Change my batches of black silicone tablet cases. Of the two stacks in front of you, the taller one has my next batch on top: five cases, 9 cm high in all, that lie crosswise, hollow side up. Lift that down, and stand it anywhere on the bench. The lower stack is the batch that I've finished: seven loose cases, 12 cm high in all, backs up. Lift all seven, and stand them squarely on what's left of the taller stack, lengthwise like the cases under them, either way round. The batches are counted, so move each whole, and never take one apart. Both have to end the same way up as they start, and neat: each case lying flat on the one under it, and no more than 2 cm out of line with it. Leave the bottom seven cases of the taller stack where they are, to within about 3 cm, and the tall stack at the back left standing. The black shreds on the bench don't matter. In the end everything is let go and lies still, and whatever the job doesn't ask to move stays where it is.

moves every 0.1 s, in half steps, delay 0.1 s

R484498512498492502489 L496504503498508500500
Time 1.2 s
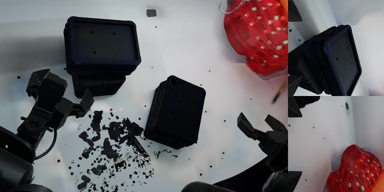C562 R667687321498559581600499504108e633679205 L515687330526555579594503467108e467676208

R467498525497484506489 L493508507498516500500
R453494537497476508475 L480516513496522503493
R445492544495472509479 L477522511495528505493e419460527
R462494531497482505486 L477518511497518505494e438466519
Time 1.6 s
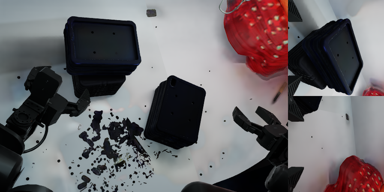C562 R659687326484560578599504517091e638678209 L515688331537556574588503453106e460673211

R464492533497482505478 L477520511496516503492
R449496539495474509482 L483520508494524501495
R462492533497480506487 L479518511497516505500
R462492533497482506478 L479518511497518505494
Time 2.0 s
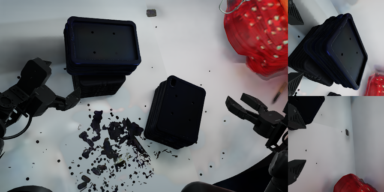C562 R650686333469561573594510531067e644674216 L512691333547558566580503440098e448666216

R449494539495476509482 L485520508494526503495
R462494531497480506487 L477518511496516503500
R462492533497480506478 L479518511496518503494
R449492539497474508482 L481520511494526503495
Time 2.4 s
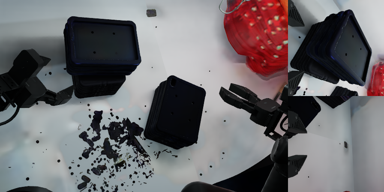C562 R641685340456561566588516544047e648671224 L510693334556560557570502428092e441660221

R460492534499480506487 L482518513496518503500
R468494531497484505478 L483516510496514503494
R462494530497482506481 L487516508496518503495
R462492530497482506486 L484514512498518502500
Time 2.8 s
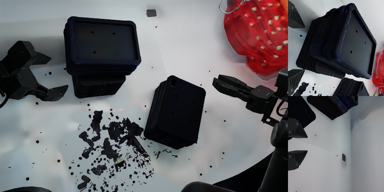C562 R632684346443560557580522556024e651666232 L508696335563562546557501418087e436655228

R477496521498488502495 L487510508498510500500
R482496519498490502484 L489510508498508500495
R482496515498490502485 L493508505498510500495
R484496514498492502491 L491508507498508502500
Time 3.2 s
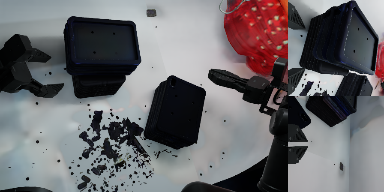C562 R627684350437559550573525563005e651663239 L506697336567563539549501413082e433652232

R486496512500492502500 L493506505
R487496510500492502500 L493506505498504500500
R487498510498494502500 L492506503498506500500
R487498510498494502500 L493506505498506502500
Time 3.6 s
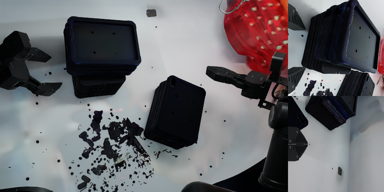C562 R625683352433558546570527567000e651661242 L505698337569564535545500411080e432651235

R485496510500494502500 L495506505498506502500
R489496508 L495504505
R492498503 L494502503
R496498501 L496502503
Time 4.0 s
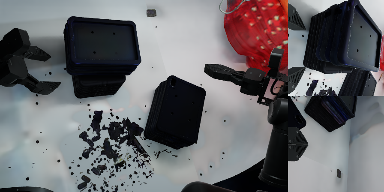C562 R623683354432558544568527568000e651659244 L505699337569564532542500409080e432650238

L496502503
L496502503
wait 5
R496500501e500498502
R486496504500498502500e503496504
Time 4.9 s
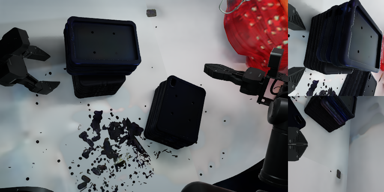C562 R622683354431558544567528569000e651659245 L504699338569565532542500409080e432650238

R477494507502494502500e503494506
R467492511504492501500e505490507
R455490510506492501500e507488507
R445486510506490501500e509486509
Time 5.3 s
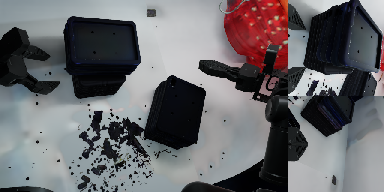C562 R615681355428555542563527572000e652658246 L504699338569565532542500409080e432650238

R435484509506490503500e510482511
R431484510505490505500e512480513
R428488504503490506500e512478513
R428486504503492508500e512478513
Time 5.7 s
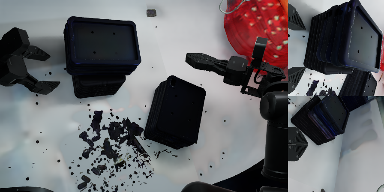C562 R600677357422550539556527578000e653655248 L504699338569565532542500409080e432650238

R427488500501494510500e514478510
R431492497497498510500e514476510
R439496494493500511500e516474510
R447500495491502511500e516474510
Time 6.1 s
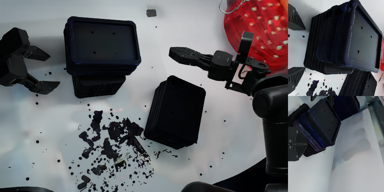C562 R584674357417542536551532580000e656650250 L504699338569565532542500409080e432650238

R457506498487506510500e515474508
R465510497485510510500e515474508
R476514499483514508500e515476504
R486522500481516507500e515476504
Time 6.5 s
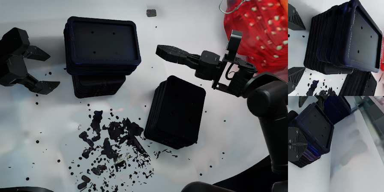C562 R574673356415537537552544573000e658645252 L504699338569565532542500409080e432650238

R494524503479516507500e515476504
R506530503476518505500e514478502
R515534506476520503500e514480500
R521536505478520503500e514482498
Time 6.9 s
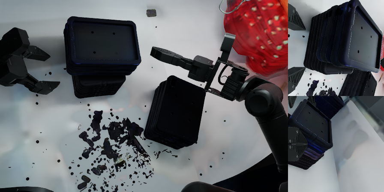C562 R572678357418538542557559558000e661641253 L504699338569565532542500409080e432650238

R525538505478520501500e512482498
R529538502480518499500e512484498
R527532502482516498500e510486499
R525528503486514500500e508490499
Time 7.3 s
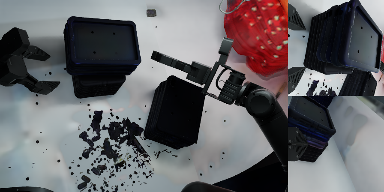C562 R576685357423544546562567540000e663638253 L504699338569565532542500409080e432650238

R520520501490510499500e506494497
R516514500494506499500e504496497
R508506501e502498500
R506504501
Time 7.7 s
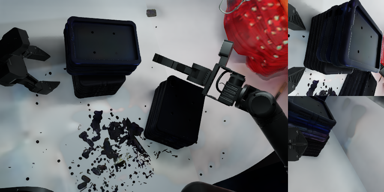C562 R579688358425546548564570532000e664636252 L504699338569565532542500409080e432650238

R506502501
R506502501
R506502501
hold
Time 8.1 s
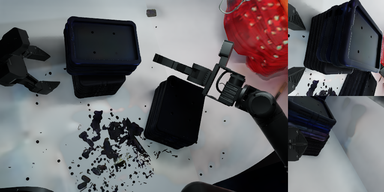C562 R579688358426547548564570532000e664636252 L504699338569565532542500409080e432650238

hold
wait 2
R481506509500500500506 L511500507
R462514519 L520498513
R441518526 L529496518
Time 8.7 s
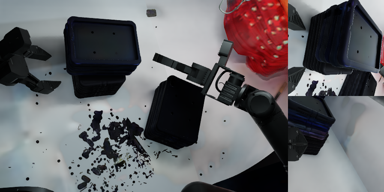C562 R578689359426547548565570531000e662637254 L505699338569565532542500409080e432650239

R435520529 L533496522
R450514521 L527498517
R457508510 L522500513
R457506508 L522500511
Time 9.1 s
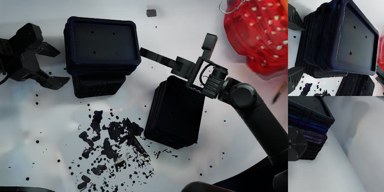C562 R568692364426547548564570531000e655640260 L511698342569565532542500409080e433650244

R460502500 L517498510
R473502494 L511498509
R483502492498498500500 L508500503500500498495
R478502489498496502500 L510500499501500496495
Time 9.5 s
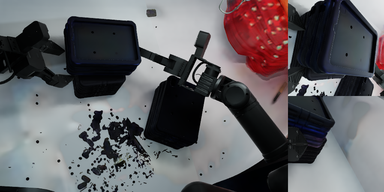C562 R562693364426547548565569531000e652641261 L514698344569565532542500409080e434651247

R478502487498494502500 L511498494501502496495
R472502484499494504500 L515498492499504496493
R472496486500494502500 L515494492499504496495
R474492485500494502500 L515490492500502498495
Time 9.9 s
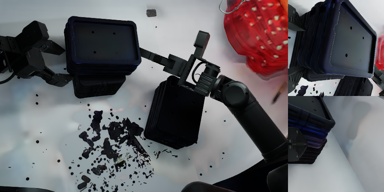C562 R562693364426547548564570531000e652641261 L514698344570564532542500409078e434651247

R474482485501494504500 L513482492500502498506
R474474487499494504500 L513474494
R474468487499494504500 L515466494503504495500
R477462491501496504500 L518462496503504495500
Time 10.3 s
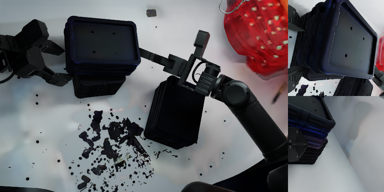C562 R562692364426548547565569531000e652640262 L513697344569565532543499410077e434651247

R476470489501496504500 L517470494504504497500
R476480489501496506500 L517478494504504497500
R476484489501494506500 L517484494504504497500
R476486489501494506500 L517486494501504496500
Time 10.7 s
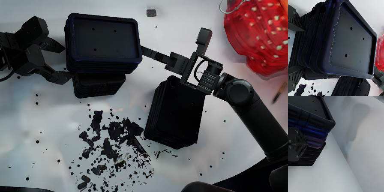C562 R562689364426548548565569531000e653639262 L513694344569564533543499410077e434650247

R476488489501494504500 L517486494501504496500
R476488489501496504500 L517486494501504496500
R476488489501496504500 L517486494502504498500
R476488489501494506500 L517486494502504498500
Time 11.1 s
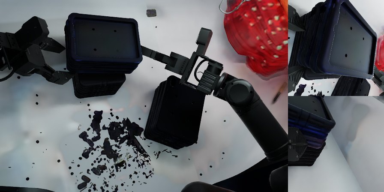C562 R562689364426548548565569531000e653639262 L513694344569565532543499410077e434650247

R476488489501494506500 L517486494503504495500
R476488489501496504500 L517484494503504495500
R476490489 L517486494503504495500
R476488489501496504500 L517486494503504495500
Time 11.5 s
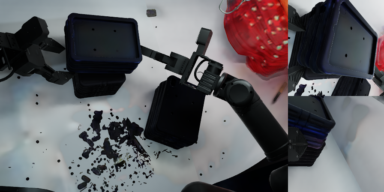C562 R562689364426548548565569532000e653639262 L513695344569565533543499410077e434650247

R476488489499494504500 L517486494501504496500
R476488489499494506500 L517486494
R475486491501496506500 L516486496
R475486491501496506500 L516486496
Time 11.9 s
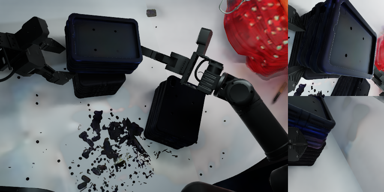C562 R562689364426548547565569531000e653639262 L514694344569564532543499410077e434650247

R474488489501496504500 L515486494
R474488487501494504500 L515488494
R474486487501494506500 L515488494
R474486487501494506500 L515486494
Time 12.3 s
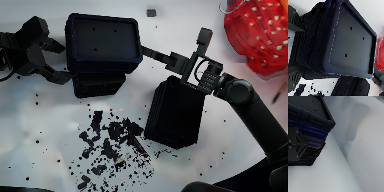C562 R562689364426548548565569531000e653639262 L514694344569564532543499410076e434650247

R474488487501494506500 L515486494
R474488489501494504500 L515488494
R461484467499494504500 L507482477502508500505
R448482445497494505500 L498478458500510502500
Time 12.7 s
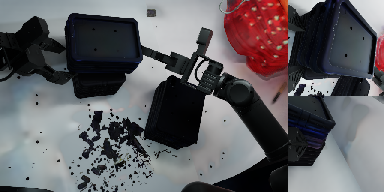C562 R562689363426548548565569531000e653639261 L513694344569565532543499410076e433650247

R442480427497496506500 L490476443499510506500
R438480420497498505500 L487480435497510510500
R446482431497496505500 L493482447497510508500
R446482431497494506500 L493484447497512506500
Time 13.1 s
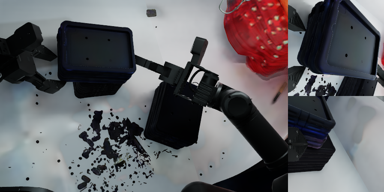C562 R557688353429550548567568528000e656642256 L507693335565570528540499408076e430646241

R441484421497496505500 L488486439497512508500
R446486429499496504500 L492488443499510506500
R445486427497496505500 L492488443499510506500
R442488419497496505500 L487490435497512508500
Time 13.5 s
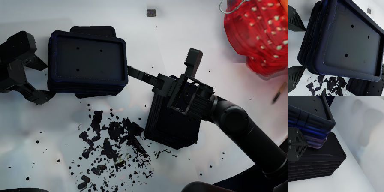C562 R551688342430552549569568526000e658645252 L501693325561576523536499407076e428643235

R448486428497496505500 L492490445497510508500
R450490428 L494490442497510508500
R445488421497498505500 L487490437497512508500
R450490428 L492492443497512506500
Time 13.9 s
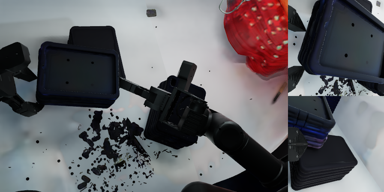C562 R546688331432554549570568523000e659648249 L495693315555582518533499406076e427641227

R450488428499496504500 L492492445499512508500
R447488423498498502500 L487490437497512510505
R450490430 L492492445497510506500
R448490432497496505500 L491496447497510508500
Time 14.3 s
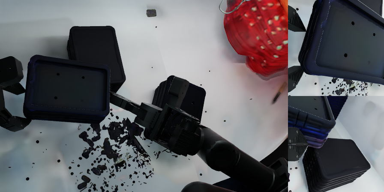C562 R540689320434556550572567520000e658652245 L488693305549586514529499404075e427638219

R445494423497498505500 L488500439497512510500
R450492430497498505500 L492500445497510506500
R452500432497496505500 L495506446497510506500
R448506428499498504500 L488514443499512508500
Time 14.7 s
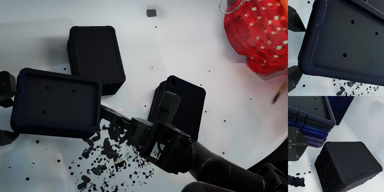C562 R535690309436558550573566516000e655657243 L482694296542590510526499404075e428635211

R453508434497498505500 L495514448497510506500
R455516440497496505500 L499524452497508506500
R453526440497498505500 L498532454499510506500
R458526441497498505500 L502530453496510503500
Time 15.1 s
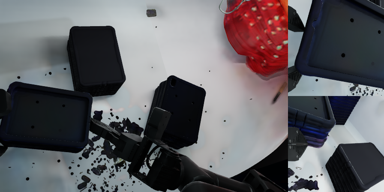C562 R530696299438560551575565514000e651663239 L477700288535593508523500403074e430631203

R461532449497496506500 L507538461496508501505
R459540453497496506500 L507552463498508502500
R460534457497496506500 L509546464496506501500
R462536461499496506500 L512548468496506499500
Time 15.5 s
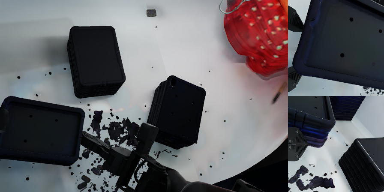C562 R527706292439562550575565512000e647667234 L473709282530595507521500402074e431628199

R463544465501496508500 L513556476498508498500
R465538466499496506500 L517550475497506496500
R468530472499496506500 L519542479497506496500
R466522476499496508500 L520538483499506496500
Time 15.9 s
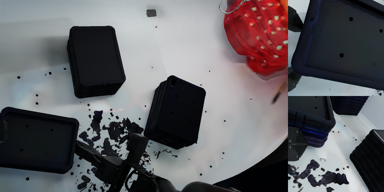C562 R525717288440562550576564511000e645671230 L471720278528596505520500402074e431628200

R469516478499496506500 L522528485499506494500
R470504484501496506500 L525518491499504494500
R472498490501496508500 L526512496499504494500
R479498491501496506500 L520506497499504496514
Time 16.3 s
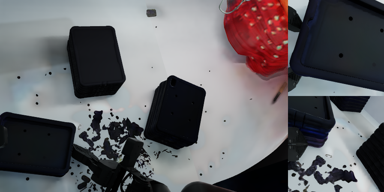C562 R524723286440562550576564511000e643672229 L470727277526596505520500402074e430628201

R485500492 L516502496499502496507
R489500493498498502500 L510500499500502498508
R493504493 L506498501
R493502493 L506498501
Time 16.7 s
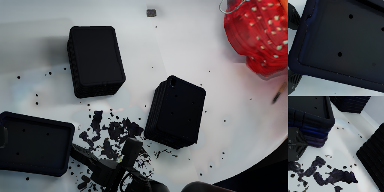C562 R523724287439561550575565511000e643672228 L470728277526596505520499402082e430629202

R497500494 L500494502502500500500
R501498494500500500500 L496490501
R503496494 L492490499
R501496496 L498492498
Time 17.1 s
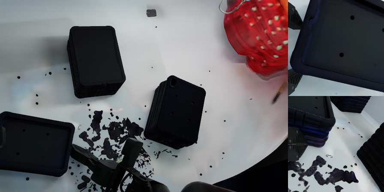C562 R524723286439562550575565511000e643672228 L469727277526596505520500402083e430628201

hold
hold
hold
hold
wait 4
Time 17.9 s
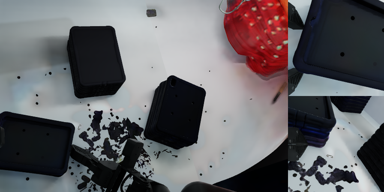C562 R524723286439562550575565511000e644672228 L468727277526596505520500402083e430627200

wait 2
R514472500 L481482497
R528446498 L463462493
R529414504500502500500 L469430498500500502508
R525396507 L486406502500502502508
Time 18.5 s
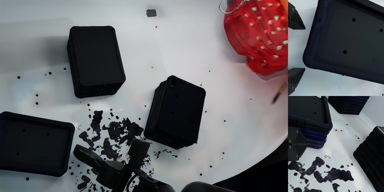C562 R527716285440562550575565510000e647670228 L465721275527596504519499402084e431626198

R524384511504502501500 L521402519502506502513
R530388514504504501500 L538410529502506502509
R542418514504504501500 L556440537504506499508
R555446521 L558470542504506499500
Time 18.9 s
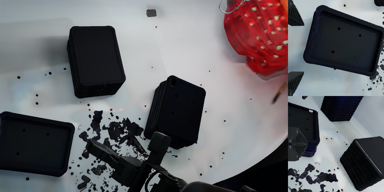C562 R533695287441562552575565508000e653665231 L470703278527596503517499401096e431623197

R563466520502504498500 L562480538
R540476515 L539488523
R542488514 L540496525
R559494518 L551500533500504500500
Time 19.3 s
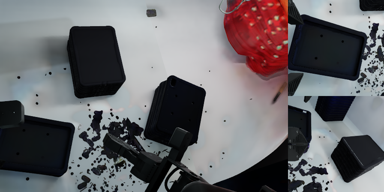C562 R543689289442561554576565507000e661659230 L479699284527596503515499401099e427626208

R576494524502504498500 L564496538502506500500
R549496516 L540498525
R547498516 L541498523502504500500
R559498518502502500500 L553500531
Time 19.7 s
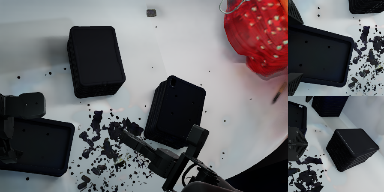C562 R554688292443561555576565506000e670650225 L489699290527596503513500401099e424627223

R576500526504506497500 L561498536502506500500
R548500514 L538498525
R549498516 L536498525
R559496518 L549502532500500500500
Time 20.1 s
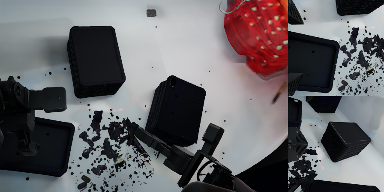C562 R566688296444561556576565505000e677641219 L500699294528596502510500400099e423627239

R576500524502504498500 L556500541
R553502517 L531498532
R551502515 L527498533503502504500
R561498518502502500500 L549502530
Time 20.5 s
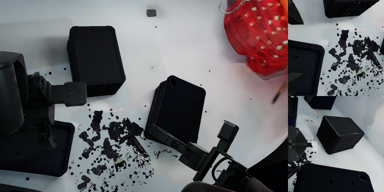C562 R577688299445561557576565505000e682631214 L511699298529596501508499400099e426618257

R578500526502506498500 L548500544505502503500
R548502514 L528502528
R551500515 L533504522
R559498518502502500500 L552502523500500502500
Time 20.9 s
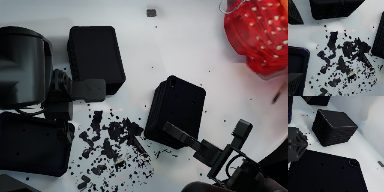C562 R588688302446560558576565504000e685623209 L521699302529596501506499400099e435600274

R580498525501506496500 L563500530
R548500514 L539502523
R551498517 L539502519502502500500
R559498518502502502500 L555502519
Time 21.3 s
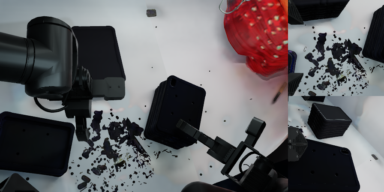C562 R599688305447561560577564502000e686616205 L531699305528596501505499400099e445593286

R580498525504506497500 L568500521502502500500
R550502513 L541500519
R549500516 L541500517502502500500
R559498518500502502500 L557500514
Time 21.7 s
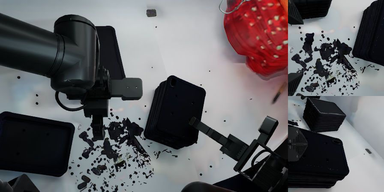C562 R611688308449560561577564502000e686612202 L542699306529596500503499400099e456591293

R578496526 L571500514502502500500
R551498515 L544500514
R549506516502504498500 L544504514502502500500
R559514516 L559508516
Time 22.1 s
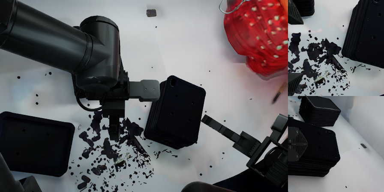C562 R622688311449560562577564501000e686609200 L553699307529596499501499400099e466590299

R573520518500504498500 L571510514502502500500
R548512514 L542506514
R534526511500504500500 L536522513502502500500
R534546511 L545538516
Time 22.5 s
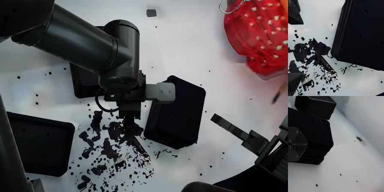C562 R633692314451560564577563500000e686610200 L563701308529596499499499400099e477591303

R544562510500504500500 L554548513502502500500
R527540506 L532528514
R512544500 L518538512500500500500
R506558503 L518554516502502500500
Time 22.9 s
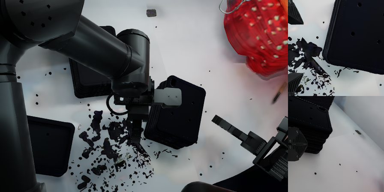C562 R639701316453559565577563499000e686614203 L571709309529596499497500400099e486596306

R508570499500502502500 L515564508
R506550499 L509546509
R504542497 L506536511
R502536502 L506534511
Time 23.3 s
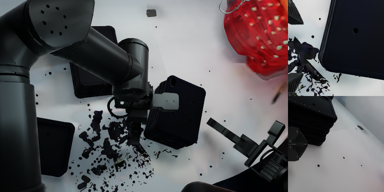C562 R641711316453559566577564498000e685619206 L574719309529596498496499400099e490603308

R500534500 L501532510500500500500
R500528500498502500500 L501526510
R500522500 L502520512
R500520498 L501518510
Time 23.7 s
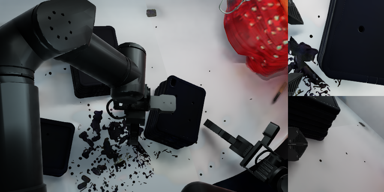C562 R642717317453559566577564498000e685623207 L575724309530595497495499400099e492607308

R500518500 L499516510
R500516500 L501516510502500502500
R500516500 L501516510
R500514500 L501512510
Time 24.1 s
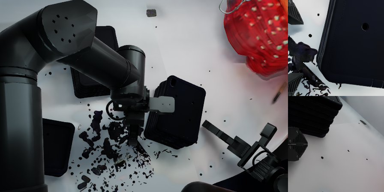C562 R642720317454559566577564497000e684625208 L575727309529596497495499400099e493609308

R498508500 L499508510
L500502512
L499502510
L499502510
L499502510
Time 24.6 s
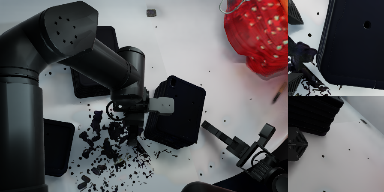C562 R642722317454559566577564497000e684626209 L575728309529596498495499400099e494609308

L499500508
L501500504
hold
hold
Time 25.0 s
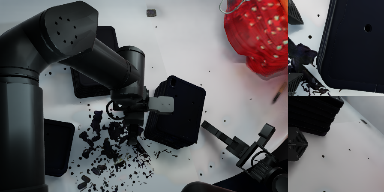C562 R642722317453559566577564497000e684626209 L575729310529596498495500400099e494610308

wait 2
R486502502 L512504502
R473506506 L523508503
R455508508 L536510499
R445510512 L544510500
R449506511 L542506498
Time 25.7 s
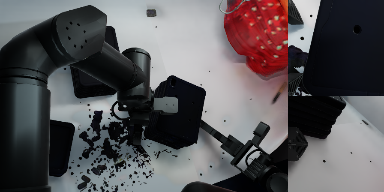C562 R636723319454559566577563497000e683628210 L581730311529596499495500400099e498611308

R459504508 L532502500
R475500506 L520500501e506520499
R480500503 L517498504e498520500
R484500500 L516496498497500496495
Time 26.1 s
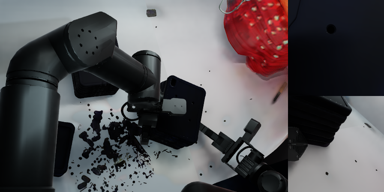C562 R629724320453559566577564497000e682631212 L586731311528596499495500400099e503614308

R481500497500498502500 L518494498499502494495
R475500495501496504500 L524492495499502492495
R469500494501494506500 L527490494501502492506
R473496496501496506500 L527488494501502492500
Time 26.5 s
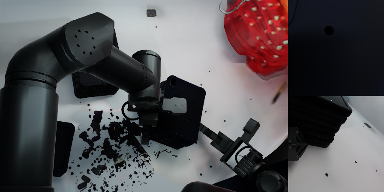C562 R629724320454559566577563497000e682631212 L587731312529596498495500400100e503616308

R473490496501496506500 L525484494499502494500
R473482498501496504500 L525476494499502494500e492508499
R473472498501496504500 L525468494501502494500e488504500
R476466499501496506500 L527460494501500492500
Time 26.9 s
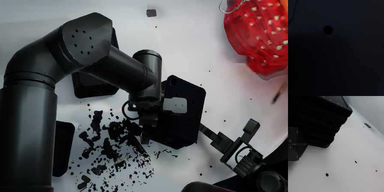C562 R629723320454559566577563497000e682631212 L587730312528596498495500400099e502616308

R476464499501496506500 L527458492499502492500
R474472502503496506500 L527466494499502492506
R474480502503494504500 L525476494501502492500
R474486500503494506500 L525482492501502494500
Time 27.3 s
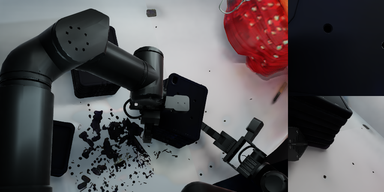C562 R629720320454559566577563497000e683629211 L587727312529596498495500400097e501615308

R474486500503496506500 L525482492499504494500
R476486501503496506500 L527480492499504492500
R476488501501496504500 L527480494501502492500
R474486502501496504500 L527482494501502492500
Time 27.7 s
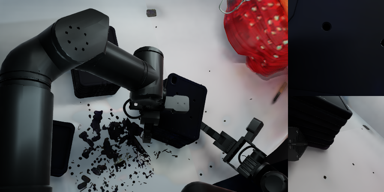C562 R629720320454559566577563497000e683629211 L587727312529596498495500400096e500615308

R474486500501496506500 L527482492501502492500
R474486502503496506500 L525482492499502492506
R474486502503494506500 L525482492499502494500
R474486502503494506500 L527482492499502494500
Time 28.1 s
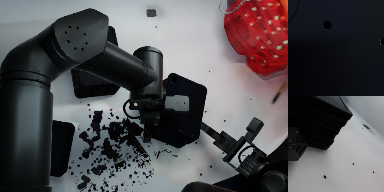C562 R629720320454560566577563497000e683629211 L587727312529596499495500400095e500615308

R474486502503496506500 L527482492499502494500
R474486504503496506500 L527482494501502492500
R474486502503496506500 L527482494501504492500
R474486502503496504500 L527482494499504492500
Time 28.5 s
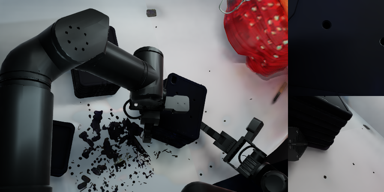C562 R629720320454559566577563497000e683629211 L587727312529596499495500400095e500615308

R474486502503496504500 L527482492499502492500
R474486502503496506500 L527482492499502492500
R472486502503496506500 L527482492501502492500
R472486500503496506500 L525482492501502492500
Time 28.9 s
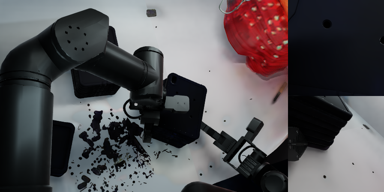C562 R629720320454559566578563497000e683629211 L587727312529596499495500400094e500615308

R472486500501494506500 L525482492499502494500
R474488500501494506500 L527482490499502494500
R474486502503496506500 L527482494499502492500
R474486502503496506500 L528482496501502492500
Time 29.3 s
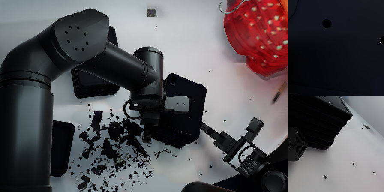C562 R629720320454560566577563497000e683629211 L587727312529596498495500400094e500615308

R474486502503496506500 L527482494499502492500
R474486500503496506500 L527482494499502494500
R474486500503496506500 L527482494501502494500
R474486500501496506500 L527482494501502492500
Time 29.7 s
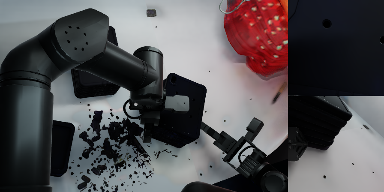C562 R629720320454559566577563497000e683629211 L587727312529596498495500400094e500615308

R472488500501494506500 L525482494499504492500
R472488500501494504500 L525482492499504492500
R474488500503496504500 L527482492501502492500
R474486502503496506500 L527482494501502492500
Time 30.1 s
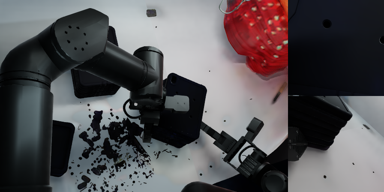C562 R629720320454560566577563497000e683629211 L587727312529596498495500400094e500615308

R472488500501494506500 L525484492499502494500
R471490498501494506500 L525484491499502494500
R472486500503496506500 L525484492499502494500
R472486502503496506500 L525482494499502492500
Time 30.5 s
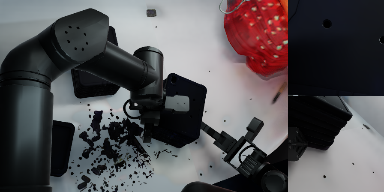C562 R629720320454560566578563497000e683629211 L587727312529596499495500400094e500615308

R472486500503496506500 L525482494499502492500
R472488500503496506500 L525484494499502494500
R472488500501494506500 L527484492501502494500
R474488500501494506500 L527484492501502494500
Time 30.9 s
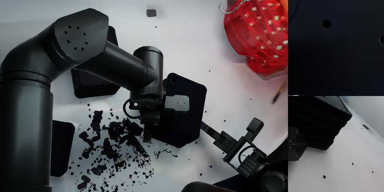C562 R629720320454559566577563497000e683629211 L587727312529596498495500400094e500615308

R472488500501496506500 L525482494499502492500
R472488500503496506500 L525482492499504492500
R472488500503496506500 L525482492499502492500
R472488500503496506500 L525484492501502494500
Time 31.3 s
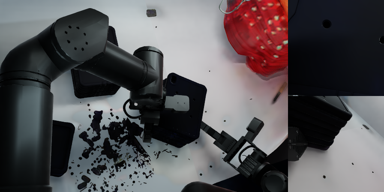C562 R629720320454559566577563497000e683629211 L587727312529596498495500400093e500615308

R472488500501494506500 L525484492501502494500
R471488498501494506500 L525484492499504494500
R471488498501494506500 L525482491499504494506
R472488500501496506500 L525482491499502494500
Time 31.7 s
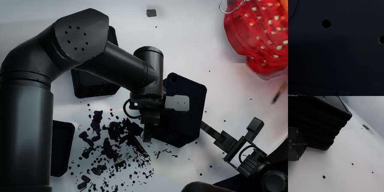C562 R629720320454559566577563497000e683629211 L587727312529596499495500400093e500615308

R472488500503496506500 L527484492499502492500
R472498500503496506500 L525488492501502492500
R472506502503496506500 L525494492501502492500
R473512498501496504500 L521498491499502494514
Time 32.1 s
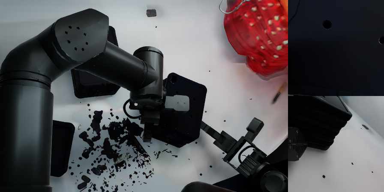C562 R629720321454559567577563497000e683629211 L587727312529596499495501400093e500616308

R475514493499494504500 L514502488497502496506
R484504498501496504500 L511500492498502498505
R492502499500500502500 L504500497
R500502498 L496500501500500500500e488510500
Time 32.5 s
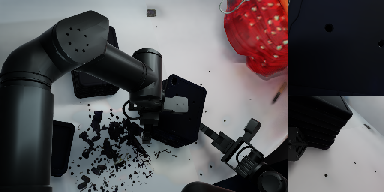C562 R629723320454559566577564498000e682631212 L587728311529596498495500400100e500617308

R504502497498500500500 L490500503e484512500
R506502497 L490500497
R510500501 L493502491
R517498506 L494504489
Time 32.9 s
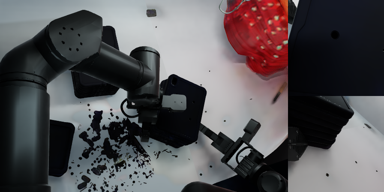C562 R629723320453559566577564497000e682631212 L585729313529596499496500400100e499618308

R519496507 L494506489
R517496510 L492508489
R513496506 L494506489
R506496503 L497502490
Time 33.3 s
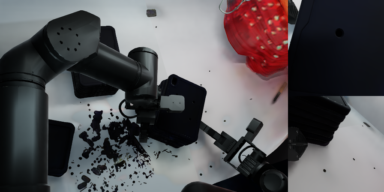C562 R632723321453559566577564497000e682631212 L584730313529596499496500400100e498618308

L499500490
L501500492
R502498502 L501500492
R502498502 L501500492
L501500492
L499500496
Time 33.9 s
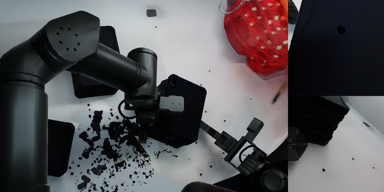C562 R632723321453559566577564497000e682631212 L584730312529596498495500400100e498619308

hold
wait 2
R494502501500502500500 L506504503500504500500
R486506504500506500500 L515508508500506500500
R480504503 L518504514
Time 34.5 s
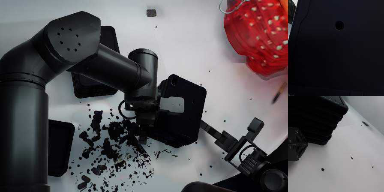C562 R632723322455559567577563496000e682631212 L585730311530596497492499400100e498619308

R477504497 L512500514
R479504497500498502500 L516496510502500498495
R473504496501496504500 L521494505501500496495
R471504494501496504500 L526490500501500494495
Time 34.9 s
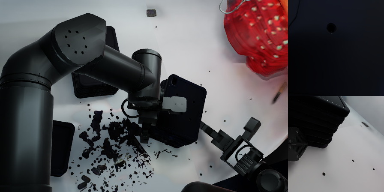C562 R629723322455559567577564495000e682632213 L587731312529596497492499400099e501619308

R464504491499494506500 L534488497501502492491e502514498
R463490495501494506500 L538476497501502490495e498510498
R461478497501494506500 L542466498500500488495
R454462500501492508500 L534444499500498488492
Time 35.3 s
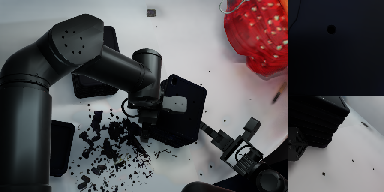C562 R629723322456559567577564495000e682632213 L587730313529596498492500400097e499620308

R447446507503490508500 L522430501500498488495
R437426515505486507500 L514412510502496488493
R432414517505486509500 L508402511502494488505
R430404520505486509500 L506396515502494488500
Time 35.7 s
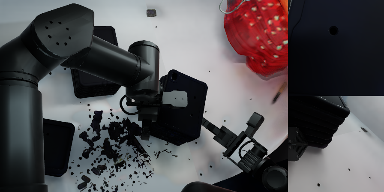C562 R626714324453559566577564498000e683629213 L583721313531595498496499400095e493615308

R430404518505484507500 L504394516504494487500
R430404518505484507500 L502394516504494487500
R428406518505484509500 L500394516505494489500
R422412521505484509500 L495400521505492489500
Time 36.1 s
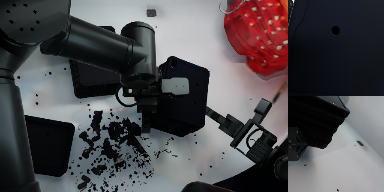C562 R619698329448557564576565503000e684625215 L577705315533594499502499400095e483607307

R414418524505482509500 L487406524506490487500e443472484
R405434525505480509500 L478428527506490487500e439484480
R403450528503482510500 L474442530504490487500
R415468516501484510500 L485456524505492489500
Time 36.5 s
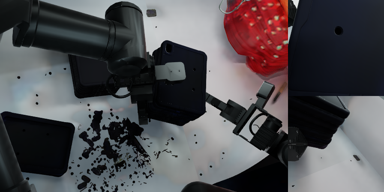C562 R609686335443554562574566510000e682626221 L569693319536593503510499401095e471602304

R415478516503484510500 L485466526505492489500
R406488519503482510500 L476472530505492489500
R413490514501484510500 L483476527505492491500
R413492512501484510500 L483480527507492491500
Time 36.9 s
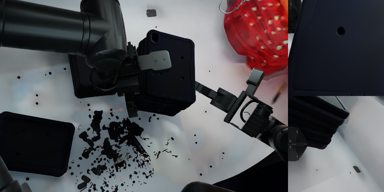C562 R599684342438552559572568516000e679631230 L560691323538592505517499401095e462602299

R403494515501482508500 L474480530507492489500
R409490511501484508500 L480480527505492489500
R411490512501484510500 L482480529505492489500
R405494515501482510500 L476478532507492489500
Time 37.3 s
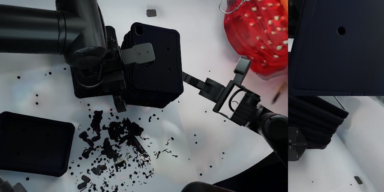C562 R588684348434550556570569520000e674635239 L551691326539592509523499403095e453604295

R410492508501482508500 L481480527507492491500
R410490508501482508500 L482480529507492491500
R403492513501482510500 L474478534507492489500
R410490508501484510500 L480480531507494491500
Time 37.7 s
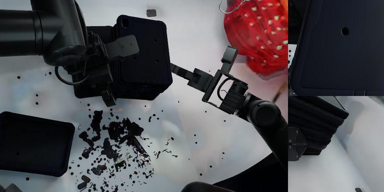C562 R578685354430549552567569525000e667637248 L542692330541591512530499405094e446606289

R410492506501484510500 L482480531507494491500
R405492511501482510500 L476478534507492489500
R410490504501482508500 L482478529507492491500
R410490506501482508500 L482482531507492491500
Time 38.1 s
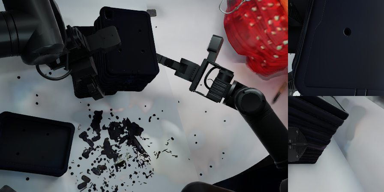C562 R567686360426546549564571530000e658639257 L533692334542590515536499407094e440608283

R402496509499482510500 L475484536509492491500
R409494502499484508500 L482484529507494491500
R419502499501486508500 L489494526507496493500
R423508499501486508500 L494500527507496491500
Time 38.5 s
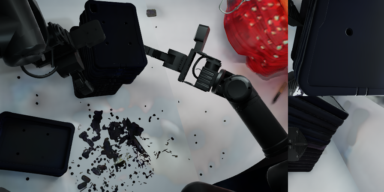C562 R558688365423545545561571534000e650639264 L525694338542588520541500409094e436610278

R432504491499486508500 L501496520503496492500
R449496485499488508500 L512494516503500494500
R459498481501492506500 L518496516505502495500
R467504480501494504500 L511500509504500497514
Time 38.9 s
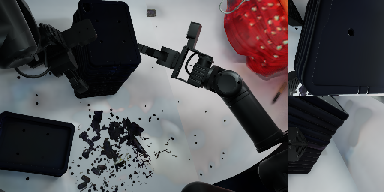C562 R554691368422544543560572535000e644639267 L522697339543588521544500410094e435611276

R471504482499494504500 L507500505502500498506
R474502485498494502500 L507496505
R482502488 L501498506500500500500
R487502492500498500500 L497500505
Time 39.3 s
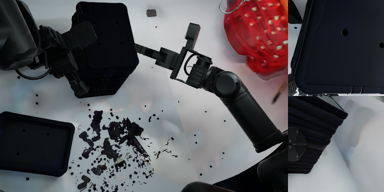C562 R554692368421544543560572536000e644639267 L523698339543588521543500410102e435611276

R489502495 L494502503
R494500497 L492500501
R498496498 L488498500498498502500
R502494500500500500500 L488494498
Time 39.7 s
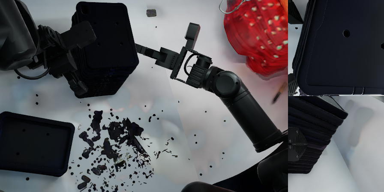C562 R554692368421544543560572536000e644639267 L522698339543588520544500410101e434611276

R500494500 L496494499
R500496500 L500496500
hold
hold
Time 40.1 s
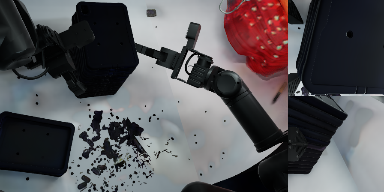C562 R554691367421544543560572536000e645639267 L521698338542588520544499410101e434611275

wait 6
R526498500 L478496489
R553494501 L459494477
R566488495500502498515 L453490470
R557484486500502498515 L461488467
R544484482500500500512 L468486472
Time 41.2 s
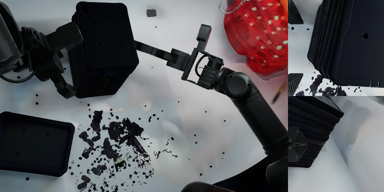C562 R563689367421544543560572536006e650637265 L513696334542588520544500410101e429613267

R529492488500500500505 L481490482
R523494489500500500522 L486492488
R520496485500498500521 L484492488
R522498487500498500515 L484492488
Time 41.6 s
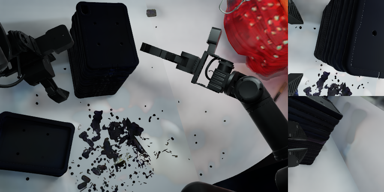C562 R569687364421544544560572536024e655636261 L508694330542588520544500410101e426614260

R517498490498500500506 L488492489
R515498492 L491494491
R513500492 L491494493
R513500490 L491496493
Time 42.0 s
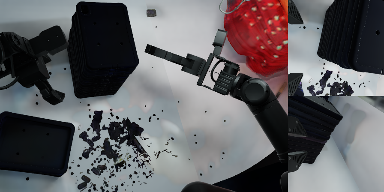C562 R572685363421544544560572536034e658635260 L506693328542588520544500410101e425615257

R513498490 L491496493
R509500493 L493496493
R503502495 L497498496
R499504496
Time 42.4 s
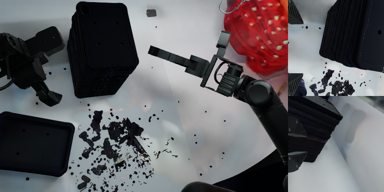C562 R575685362421544544560572536034e659635258 L504692327542588520544500410100e424616254

R502504498
R502504498
hold
hold
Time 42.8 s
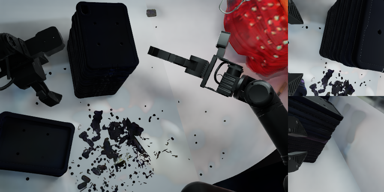C562 R574685361421544543559572536034e659635258 L504692327542588520544500410100e424616254

hold
hold
hold
hold
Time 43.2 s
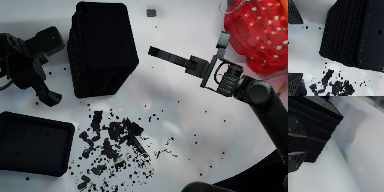C562 R575685361421544543559572536034e659635258 L504692327542588520544500410100e424616254

hold
hold
hold
hold
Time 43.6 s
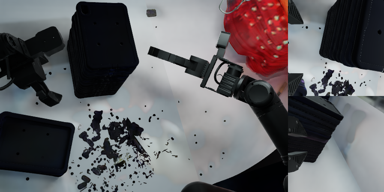C562 R575685361421544543559572536034e659635258 L504692327542588520544500410100e424616254

done
